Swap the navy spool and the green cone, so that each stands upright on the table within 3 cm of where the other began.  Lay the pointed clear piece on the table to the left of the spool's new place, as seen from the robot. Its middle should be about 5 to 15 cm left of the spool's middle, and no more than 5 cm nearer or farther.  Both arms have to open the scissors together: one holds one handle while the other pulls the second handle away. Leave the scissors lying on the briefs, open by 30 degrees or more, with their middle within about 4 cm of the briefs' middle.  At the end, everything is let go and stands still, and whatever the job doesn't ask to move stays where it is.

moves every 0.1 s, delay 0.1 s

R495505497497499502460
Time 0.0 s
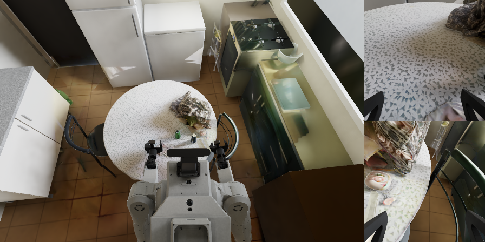C562 R570830386500537593594468512089e582818228 L444831385499538593600501500089e451820226

R490511493493498503460 L498501500
R485516490487497506460 L498501500
R481517488484496508479 L498500500
R480517489482495509495
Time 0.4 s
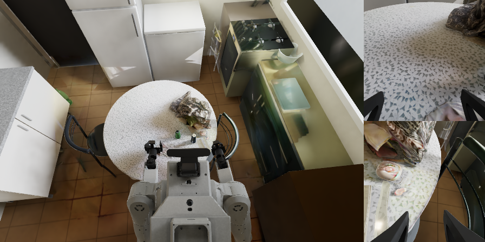C562 R566835383495548587595476519037e582818229 L444831385499538593600501500089e451820226

R480517489481494509500
R482516490483495508500
R485514491487496506500
R487512492491498504500
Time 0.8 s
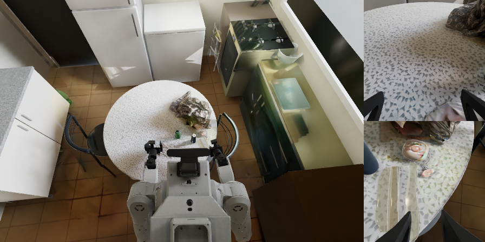C562 R558841379482566572595494530034e583820233 L444831385499538593600501500089e451820226

R489511493493498503500
R495507496496499501500
R498505498
R500502500
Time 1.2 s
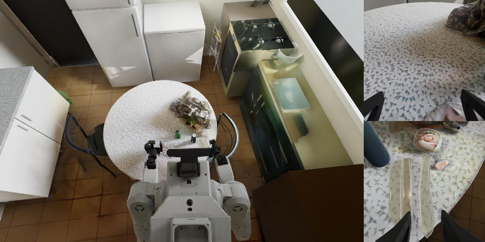C562 R555844377478571567595500532034e583821235 L444831385499538593600501500089e451820226

R500503499
R500503498
R500503498
R500502499
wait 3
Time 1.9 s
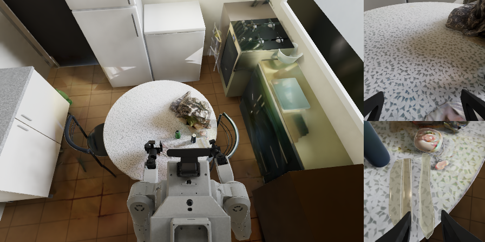C562 R555845377477571566595500532034e583821235 L444831385499538593600501500089e451820226

hold
R498509506
R497517512
R494525519500499501500
R494525525
R494520523
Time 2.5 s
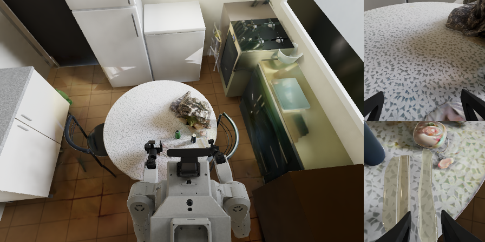C562 R553853381477572565594500533034e582822238 L444831385499538593600501500089e451820226

R495514518
R496508512e501503511
R497506509e503502509
R499504505500499500473
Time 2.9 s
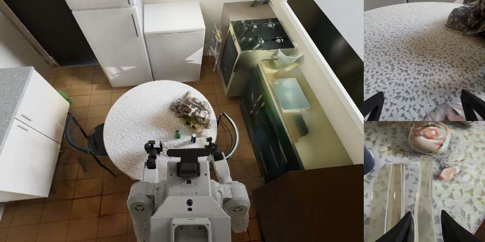C562 R551858387477572566594500533034e581825244 L444831385499538593600501500089e451820226

R501500503500499499473
R503499502501500499485
R502499501501500500486
R501500500500500500486
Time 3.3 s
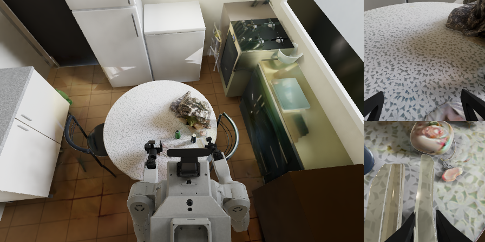C562 R551859388476572565594500534023e583825246 L444831385499538593600501500089e450820226

R500500501500500500486
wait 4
R501490499 L498500500499504501477
R501481498 L496499500498509501477
R501463496 L492498500496515502488
R501451496 L489497501495519504500
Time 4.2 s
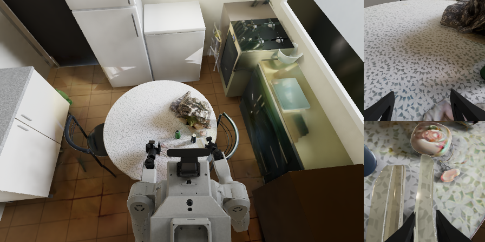C562 R551855387477572565594500534023e584824246 L444832385507540591600501492065e445820227

R495439497 L490496502494524504500
R493433497501500499490e621461549 L489495502493527505500
R481430501e613461567 L488497501492530505500e409480528
R467422503501500499490e597464581 L487497501491534505500e403472535
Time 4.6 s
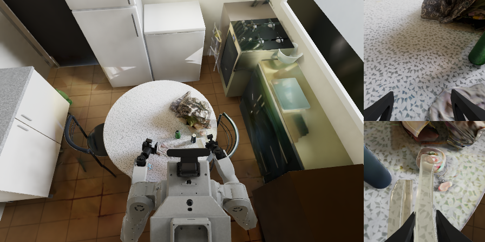C562 R550841387476570567595501532023e597821251 L442830385529546584594503466066e423817231

R445428507502499499490e564478589 L486496500490536506500e400466542
R431437512503500499490e529492592 L484495501489539506500e403462547
R418454518504500499490e495505587 L483494500490537506500e407458551
R407467523506501500490e468515581 L480493501490535506500e413456552
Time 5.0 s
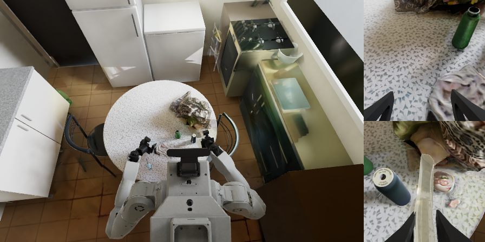C562 R539827390476569569595501532023e610818266 L441831384549553569581502441066e402812239

R399477527507501501490e447520575 L481492501492530505500e428459546
R393483531508501502490e431523568 L482493501493525505500e441464540
R390487534508501503490e420522562 L485494501495517504500e459474528
R392488534508501503490e413519553 L489495502498509503500e477484517
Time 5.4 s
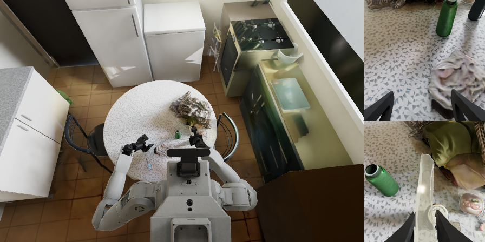C562 R515823396477565572595499531023e600822283 L437830384563560549562500421066e385803249

R398490534505501502490e408514546 L495497503
R401493532503501502490e404509540
R401501531499501501490e400504535 L502502499
R399509530496501500490e397499532
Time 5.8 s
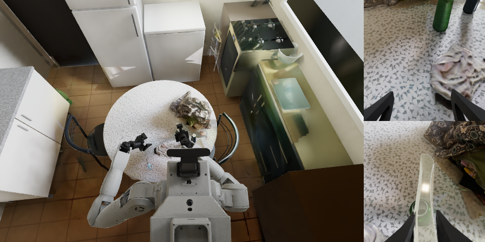C562 R490823404477562575595499530023e577826295 L434829384564562545558500418066e380800253

R406526527493501499490e405495527
R412540524491501498490e414491524
R430558518490501497490e434491518
R448569512490501498490e454493512
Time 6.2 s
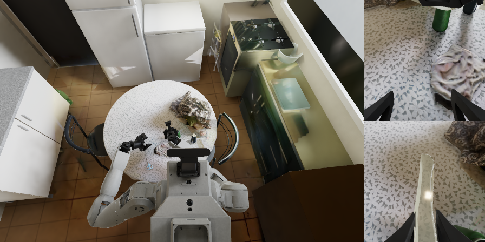C562 R469832412479567572596500528023e556826301 L435829384564562545557500418066e380800253

R472564504494500499490e479496505
R495550500
R506533501
R505523501
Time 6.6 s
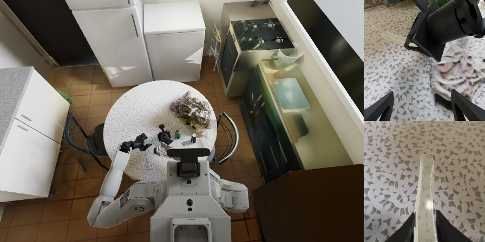C562 R458854413480572567596501528023e547825303 L435829384564562545557500418066e380800253

R501513501
R498507500
R497503500500499500521
R498500500500499500521
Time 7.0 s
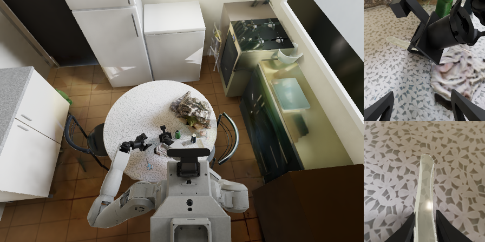C562 R459859414481572567596500527024e549825303 L435829384564562545557500418066e380800253

R498500500500500500517
hold
hold
R498500499
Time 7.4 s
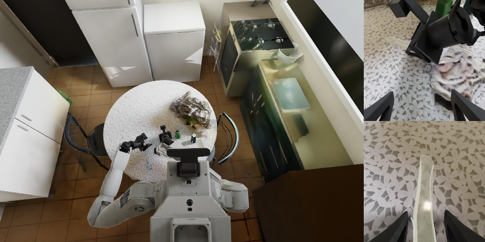C562 R459859414481572567596500527042e549825303 L435829384564562545557500418066e380800253

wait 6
R501491495
R503482491
R505467484500499501525
R506459478500497501525
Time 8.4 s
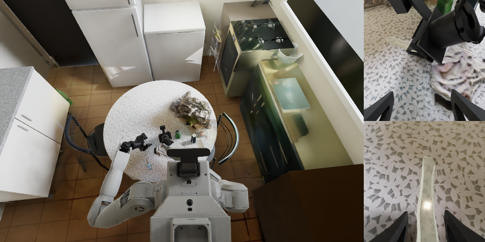C562 R459854412481572567596499528046e549826302 L435829384564562545557500418066e380800253

R515451474502495501515
R521448471503493501500
R535453471504492502500e535507476
R544459473505492502500e553503484
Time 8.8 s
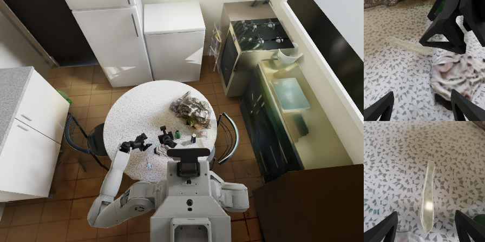C562 R464835401474570567593501536066e556828296 L435829384564562545557500418066e380800253

R555472476505491502500 L510499502
R563480477506489501500e595489497 L519497505
R574484481507488502500e614478498 L533495509
R585486481507487502500e633462499 L542490514500500501500
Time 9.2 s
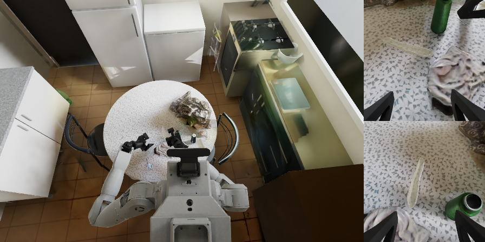C562 R478825394465565567589501545066e575827292 L439830385564562545558499418066e382801255

R595489479505485502500e647446499 L551489517
R607490478504483501500e660427496 L557487520
R617489478502482499500e665411495 L557489522501500501500
R626489477500481497500e669394493 L555491522
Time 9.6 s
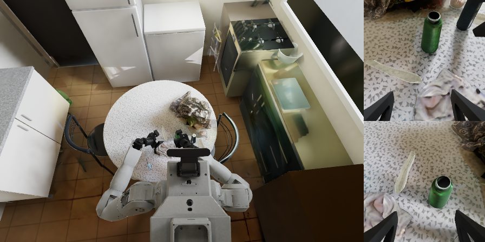C562 R492825391459563566586502552066e597822292 L460829390563564544558498418066e388808265

R626491478498481496500e661387492 L543495522
R626492479497482495500e653381491 L535500520e518511528
R615494483496483495500e636387493 L520505516e510506520
R605496488496485495500e620393495 L510508511
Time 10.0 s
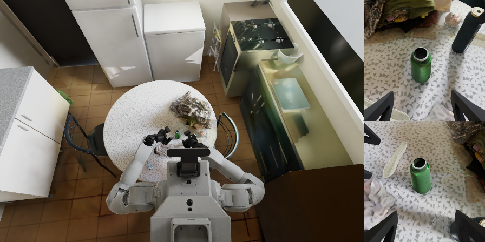C562 R507826389455563563582501558066e617812292 L478828396564563544557500418066e397815275

R590494490497487495500e601405495 L503503507
R576493492498490496500e582418496 L501501503
R562492493498492496500e565432496
R547493495499494497500e548447496
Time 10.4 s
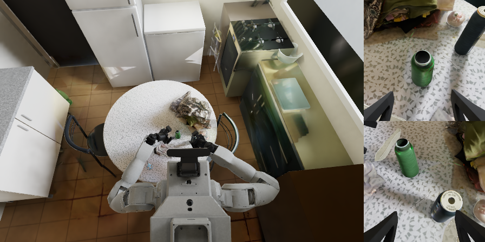C562 R521827388451566558577501564066e634798291 L479830398563564544558499418066e398816278

R533494497500496498500e532463497
R519495499e517480498
R505497499
R496498498
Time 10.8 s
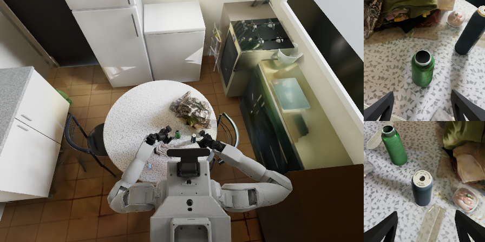C562 R533825388451567556575499567066e645787290 L479830398563564544558499418066e398816278

R497498498
R498498499
hold
hold
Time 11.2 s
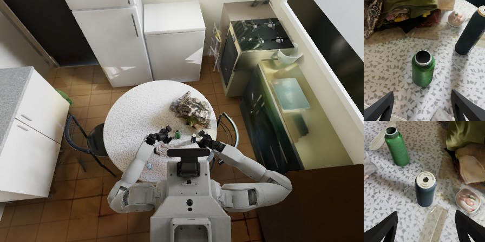C562 R532825387450567556574499567066e644787290 L478830398563564544558499418066e398816278

hold
R495506505 L506506504
R491513510 L513512508
R484521518 L521519515
R481526524 L525523519
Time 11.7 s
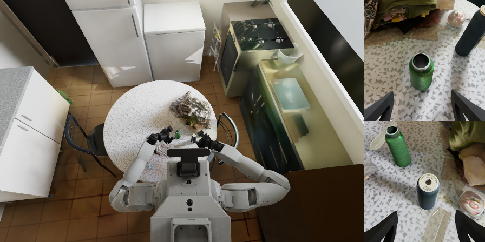C562 R529828389450567555574500567066e642790292 L482833400563564544557500418066e401817280

R481523523e479517521 L523521519
R483518520e483511520 L519516516e515505516
R491510516 L512511511e508502512
R496505515 L506507508
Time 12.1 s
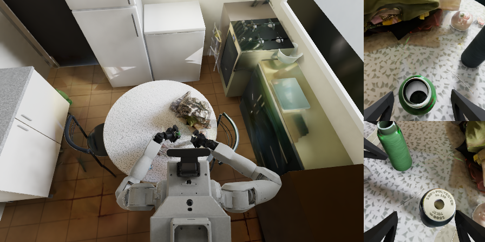C562 R522837394449567554573501568066e635796298 L491841406563564544557500418066e408820285

R499503507500501499460 L502503505500500500460
R500502503500500499460 L501501503500500500460
R501501501500500499468 L501499501500500500471
R501501502500500500485 L501500500499500500487
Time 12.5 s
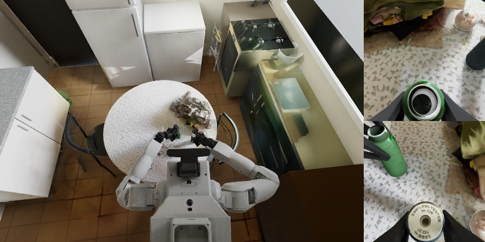C562 R521837397450567555574500567036e633797300 L492842408563564544558500418038e408820287

R502501502500500500485 L501500500500500500487
R502502501500500499485 L500499500500500500487
R502501501
hold
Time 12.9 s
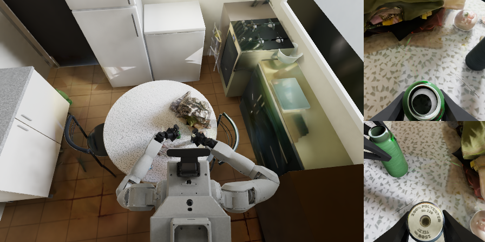C562 R521837398449567555574500568036e633797300 L492842408563564544557500418038e409820287

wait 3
R500491500 L501490499
R500481500 L503480499
R504466498 L514478496
R506452498 L525478495
R517450494 L542487489
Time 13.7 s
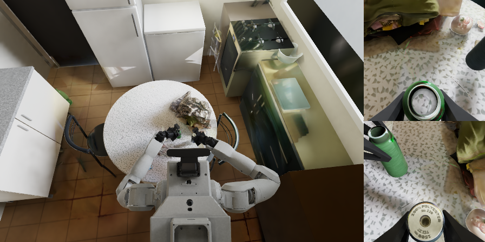C562 R522830397450568554574501567036e635795300 L494837407562565544558500419038e410820288

R525453490e532462498 L558494483
R536461484e542450491 L562497481
R544462483 L558497483
R544464486e541442479 L541505489
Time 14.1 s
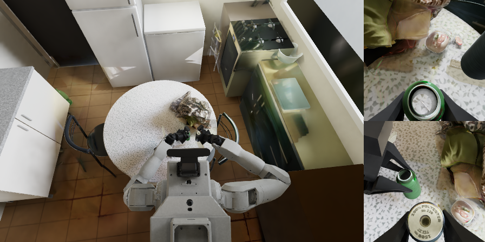C562 R531815393450568554574501568036e645783299 L515836400562565543557500418038e421824288

R540470483e537442478 L528511493
R530480483e528451482 L513514497
R523485487e521461485 L503516499
R512491494 L500512500
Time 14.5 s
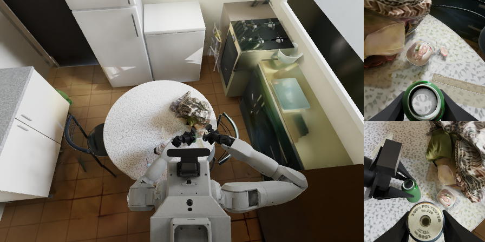C562 R544805389451567555574500567036e656766293 L525839397563564543557499418038e429827287

R502496497 L499510501
R495498497 L500506500500500500525e496499501
R495499497 L499503500500500500525e496499501
R496499498 L499501500500500500520
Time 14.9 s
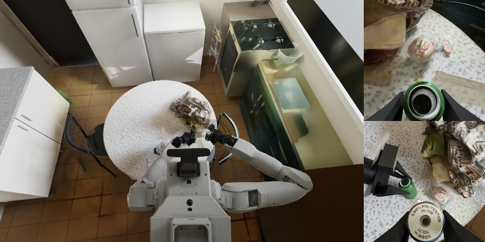C562 R547804389451567556574498567036e658761291 L525842397563564544557500418051e428827286

R497498498
R497498498
R498499498
hold
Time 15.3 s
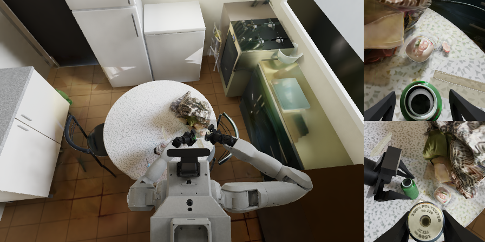C562 R546803388451567555574499567036e658762292 L525842397563564544557499418062e428827286

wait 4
R489500504 L494494496
R479500507 L488487491
R459499514 L474479483
R447498520 L466475475499500501500
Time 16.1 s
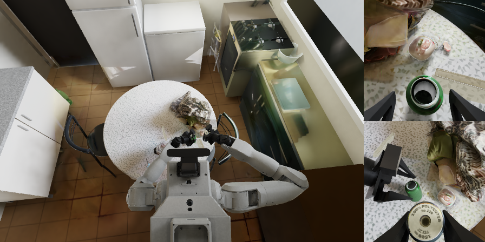C562 R541804389450568554574500568036e655768295 L522839396563564544558500418062e425826285

R434497527e448556554 L453484467497499504493
R421496530e436555565 L446494462495497507493
R410494534e425552573 L442507458493497508495
R400492538e415547579 L436512456492496510500e404446491
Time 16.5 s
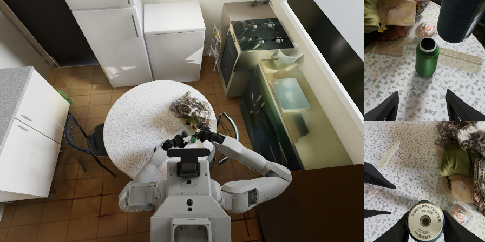C562 R525806394450568554574501567036e643782306 L506832386560567544559499420055e410821278

R398497538e413540577 L422515454491495512500e401436485
R396503537e412532575 L411518447490494514500e399426477
R407520531e424524563 L403520439488493516500e401418469
R418535527e436516552 L396523433486493517500e404410463
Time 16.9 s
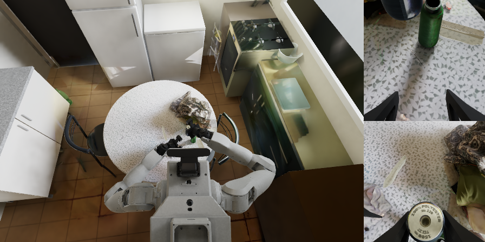C562 R507807402450567555574501567036e627792320 L493835377554573542562499422055e391811275

R440553520e456511533 L391524429485492518500e406400461
R465564514e474509515 L387524425484492519500e408389462
R490554507 L385524422484492519500e410374467
R506541505 L382524419483492519500e411357477
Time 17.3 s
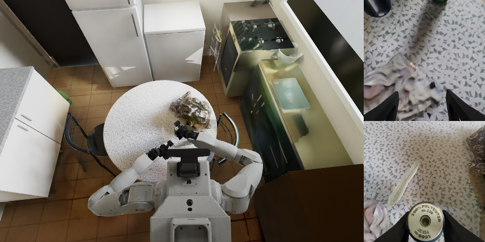C562 R487827406449567554573501568036e613796331 L473840366544581538567499426055e374796267

R506526505 L382525418484493518500e415341493
R503516504 L382526417484494517500e419319520
R502511503 L390527421485495516500e429318540
R501510502 L397529424485495515500e440321557
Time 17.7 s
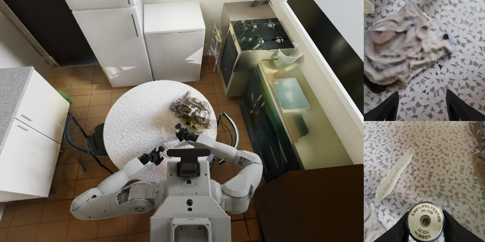C562 R489836407450567554574500568036e613798329 L455845356535587535571499430055e361777262

R501507502e501496504 L407526434487496513500e451338559
R500503502e502494506 L412524442489496512500e460356556
R502502501 L421524448490496511500e469375551
R503501503 L431522455492496510500e477395546
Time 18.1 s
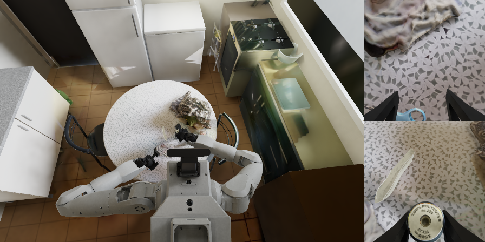C562 R488837407449566555574500568036e613797330 L444849347532590530572498430055e352757266

R503502502500501499525 L443518463493497509500e484415541
R503501502500501499525 L457514471495498507500e489435535
R502502501500501500520 L468509480496499505500e494454527
L481507486497500503500e497472518
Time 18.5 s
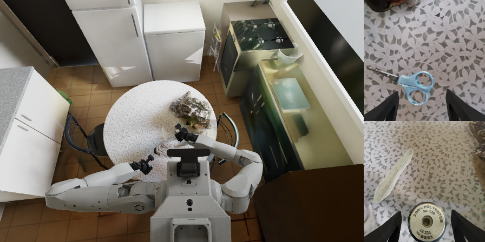C562 R488838408450567555574500567058e613797330 L433853339526593527574499432055e347739272

L491503494
L499502498
L500503494
L500501497
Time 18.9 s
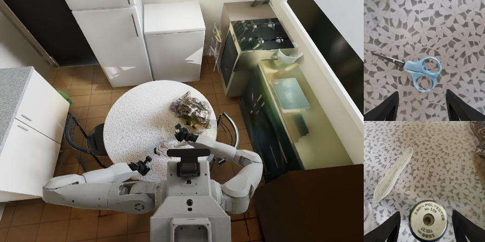C562 R488838407450567555574500567059e613797330 L429853337524594525574499432055e346733276

hold
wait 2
R506491495 L500505501
R510483489 L501510503
R516472482 L503513502
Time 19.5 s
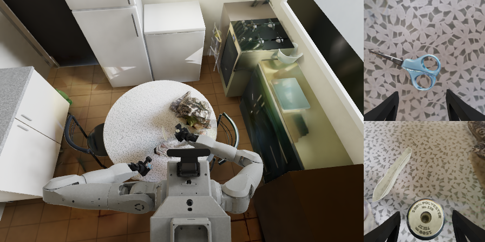C562 R490837407450567555575500567059e615796329 L429855337523594525573500432055e347735275

R518469478 L504512501
R516475481 L503508502
R512483486 L502505504
R506493493e510489502 L501503503
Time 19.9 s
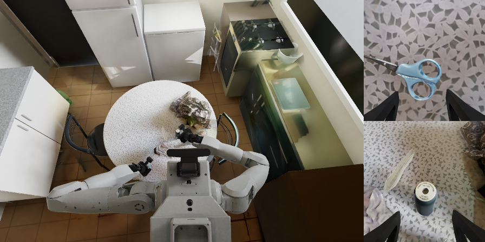C562 R496826400450566556575500567059e622793326 L430859337524594525574499432055e348744268

R501498495e505491506 L501503502
R499497499 L502502501
R499493503
R499496501
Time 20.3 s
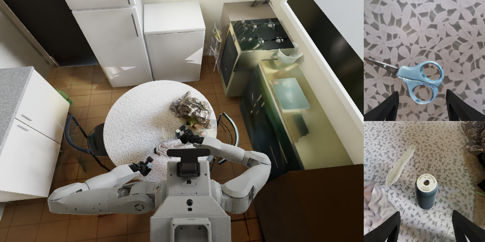C562 R497826399450567555574500567059e624791326 L430860338524594525574499432055e349747266

R499498499
R499498499
hold
hold
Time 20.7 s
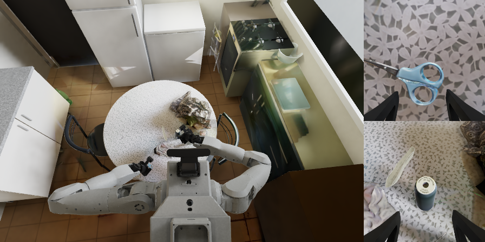C562 R497825399450567555574500567059e624790326 L430860338524594525574499432055e349747266

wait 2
L500500500500499500462
L500500500500499500462
L500500500500500500476
L500500500500500500484
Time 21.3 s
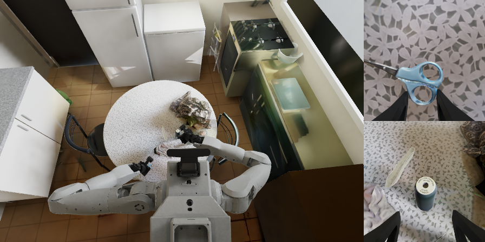C562 R497825399450567555574500567059e624790326 L430860338524594525574499432033e349747266

L500499500500500501484
L500499500500500501484
R496498494498501504473 L501492502
R492495488495502508473 L503483504
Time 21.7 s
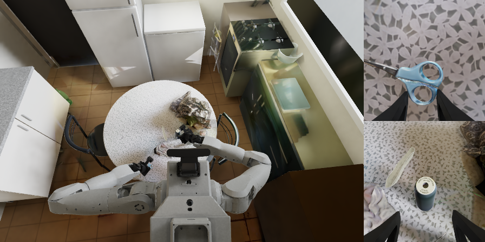C562 R497825399450567555574501567054e624791326 L430859338523594525574499433033e349747266

R487493479491503515484 L513480517
R485494472488505519500 L523481529500502500490
R483496468485506524500 L540485546503510496490e520569493
R482497466484506527500 L551485558505519493490e524573514
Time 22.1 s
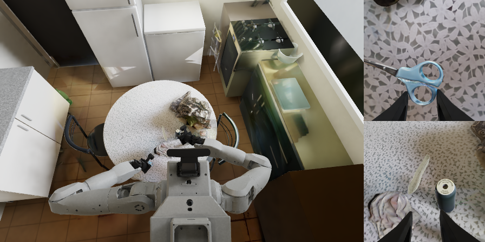C562 R492820392438560551575526561031e625794321 L433854343523594524573500431033e349750267

R483499467483507528500 L554480567508529491490e521560533
R485501468483507528500 L558474579511536488490e522556547
R484501469483507528500e494525456 L560460580512542485490e519546554
R484502469483507528500e490526454 L561447578511548484490e517538560
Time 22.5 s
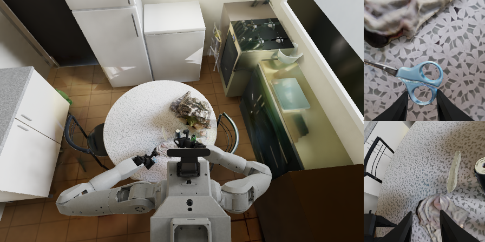C562 R485817381422543546562565545031e625801309 L441852350531592523564498424033e352760267

R481501467481507530500e486527452 L554429567508554489490e512523566
R478502463480507533500e483527450 L545412558506559494490e509510572
R478505462480508532500e480526448 L533402546503559503490e506500574
R478506462481508532500e476526445 L523395536501559511490e505493576
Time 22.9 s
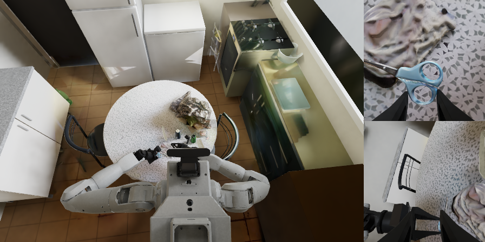C562 R479815371414522547536590525031e621809294 L449846359543588520549496413033e354764273

R480508466483507527500e475523449 L515399527500555515490e504489572
R482508470485506522500e476519454 L508402521500550518490e503486568
R486507477490504515500 L503413518500544518490e503486560
R490505484494503509500 L499423515500537517490e502486553
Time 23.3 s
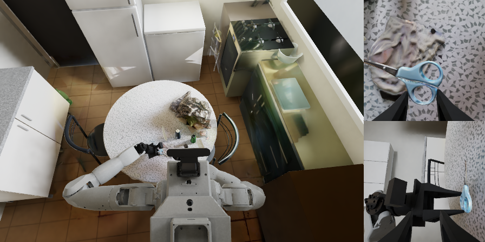C562 R472817359414503551506600504031e614816278 L453836363546588511528498404033e354764281

R496502495497502504500 L497434512500531516490e502487545
L495445511501525514490e502488538
L494455509501519512490e501490530
L495465508501513509490e501492523
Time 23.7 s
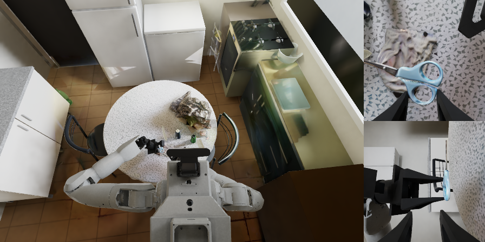C562 R471817356415500553500600500031e611818273 L454825364540591502508498400033e355763288

L497475507501508506490e501494515
L499486506502503503490
L501496502
L501501498
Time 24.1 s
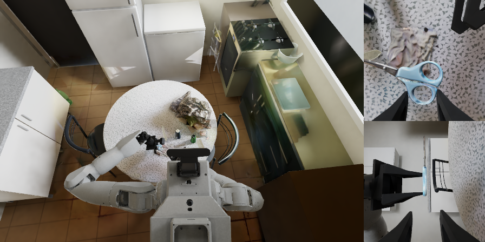C562 R471818357415500553500600500031e611818273 L453818367534594500499500400033e355761293

hold
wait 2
R492500505500500500495
R483500510500500500495
R475499516
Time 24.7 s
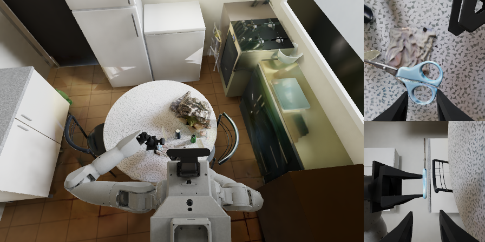C562 R469818358415500553500600500029e609819274 L453818367534594500499500400033e355761293

R471496518
R477497514
R483498509
R492500503
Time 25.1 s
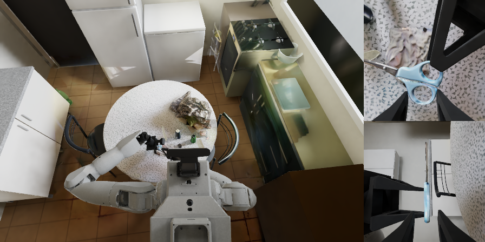C562 R460817364415499553499600500027e600823279 L453818367534594500499500400033e355761293

R497503500
R500502498500499499473
R500502499500499499473
R500501499501500500486e498501496
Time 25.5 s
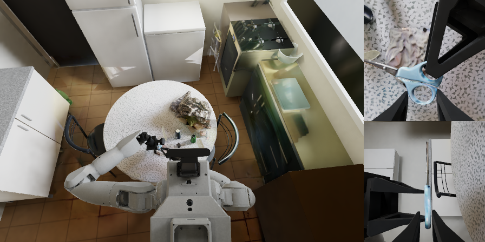C562 R459817365415500553500600500010e599823280 L453818366534594500499500400033e355761293

R500499499501500500493e498501495
R500499498500500500493
R500499499500500500493
R502500500500495500493
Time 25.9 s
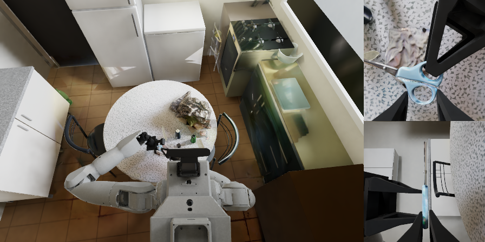C562 R459818365415500553500600500008e599823280 L453818366534594500499500400033e355761293

R504500500500491500493
R508500501500482500493
R511499502501477500493
R513498504502474500493
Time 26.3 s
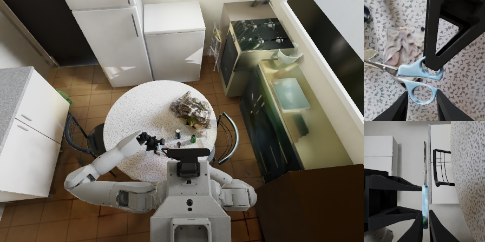C562 R461818364408500538500600499008e603821285 L453818366534594498499499400033e355761293

R513499506502475499493
R512498507501475499493e506489536
R511498508501476499493e501489537
R508499508501478500493
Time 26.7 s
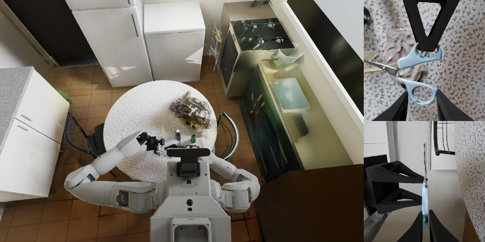C562 R466818365400500503500600500008e608815300 L453818366534594499499499400033e355761293

R507499508501479500493
R505498508501485500493
R502497507501491500493e505481534
R500499505500497500493e507485523
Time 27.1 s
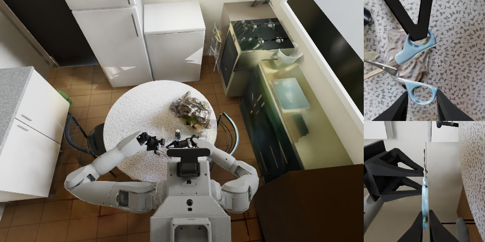C562 R469818367402500478500600500008e607811312 L453818366534594499499500400033e355761293

R501499502e506489515
R502497504
hold
hold
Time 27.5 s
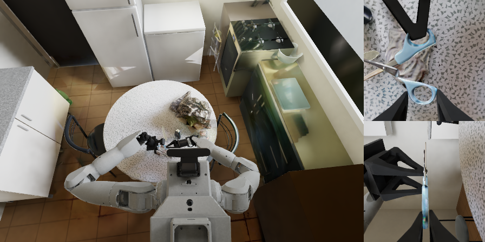C562 R469818367403501476500600500008e609808317 L453818366534594500499500400033e355761293

hold
R500499500500500500519
R500499500500500500519
R500500500500500500516
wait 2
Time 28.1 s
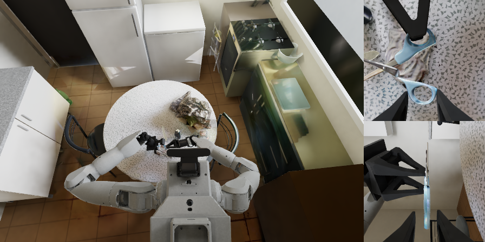C562 R469817367403500476500600500025e609807317 L453818366534594500499500400033e355761293

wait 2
R508499502
R516497504
R529495507e527479508 L500510500
R537493510e533472510 L500520501
R538493514 L500537501
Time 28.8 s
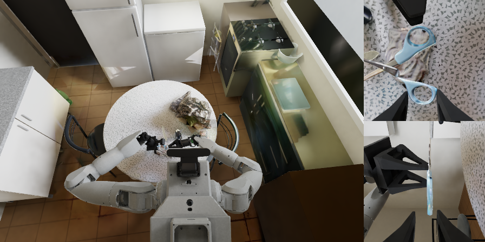C562 R475817367403499475500600499025e614804317 L453819366534594500499500400033e355762293

R535490516 L500548502
R524494507 L500554501
R516497501e517479509 L501556501
R508500499e513479513 L501548501
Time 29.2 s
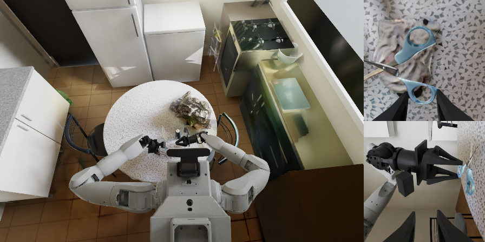C562 R487814372403500476500600500025e623797319 L453837367534594500499500400033e358769292

R505498503 L501539500
R504491510 L501525500
R501494505 L501517501
Re505487511 L501512501
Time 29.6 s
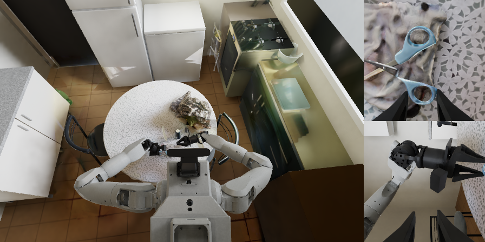C562 R488813373403501476501600501025e626792322 L452852366534594498499499400033e361775291

R499502497e505486512 L501510501
R501499502 L500507501500500500514
R502491509 L500503501500500500512
R500498501 L500501501500500500510
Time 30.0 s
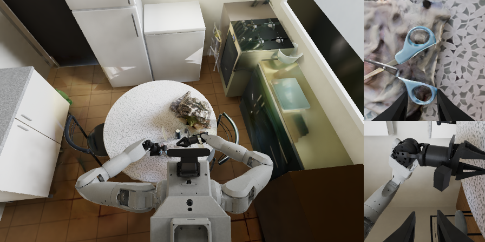C562 R488813373403501476501600501025e627789324 L453854367534594499499499400039e362776291

R500505495
R500505495
hold
R500498502
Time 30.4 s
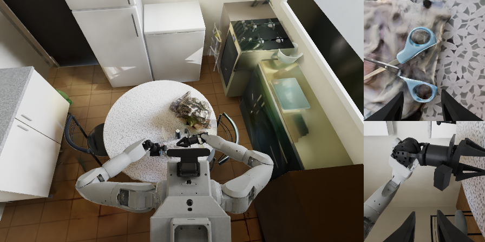C562 R488815372403501475501600500025e627789325 L453854367534594499499499400044e362777291

hold
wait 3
L496488500
L491477500
L486463500
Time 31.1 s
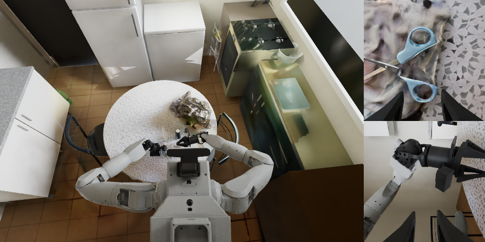C562 R488814372403500476500600500025e627789325 L452853367534594499499499400044e361775291

L481454502
L484462501
L487474499
L494488498
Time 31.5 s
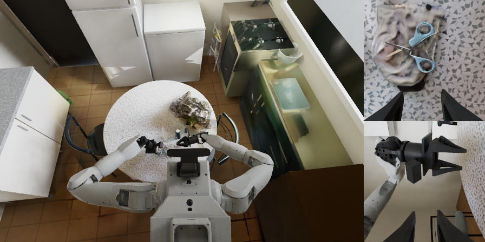C562 R488814372403500476500600500025e627789325 L446838368534594500499501400044e356766290

L499496497
L501499498
L501499498
L501499498
hold
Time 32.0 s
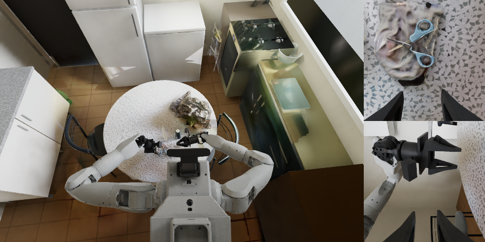C562 R488814372403500476500600500025e627789325 L445836368534594500499500400044e355764289

hold
hold
hold
hold
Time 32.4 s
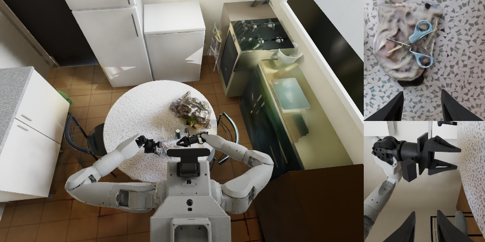C562 R488814372403500476500600500025e627789325 L445836368534594499499500400044e355764289

hold
hold
hold
hold
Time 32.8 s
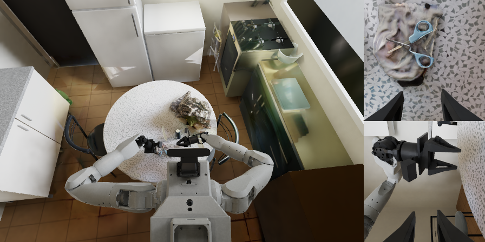C562 R488814372403500476500600500025e627789325 L445836368534594499499500400044e355764289

hold
hold
hold
hold
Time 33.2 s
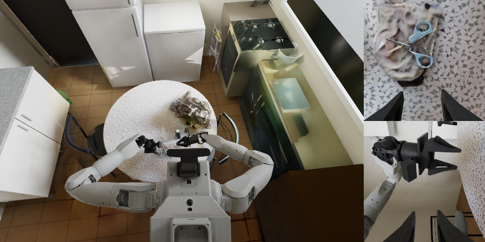C562 R488814372403500476500600500025e627789325 L445836368534594499499500400044e355764289

done
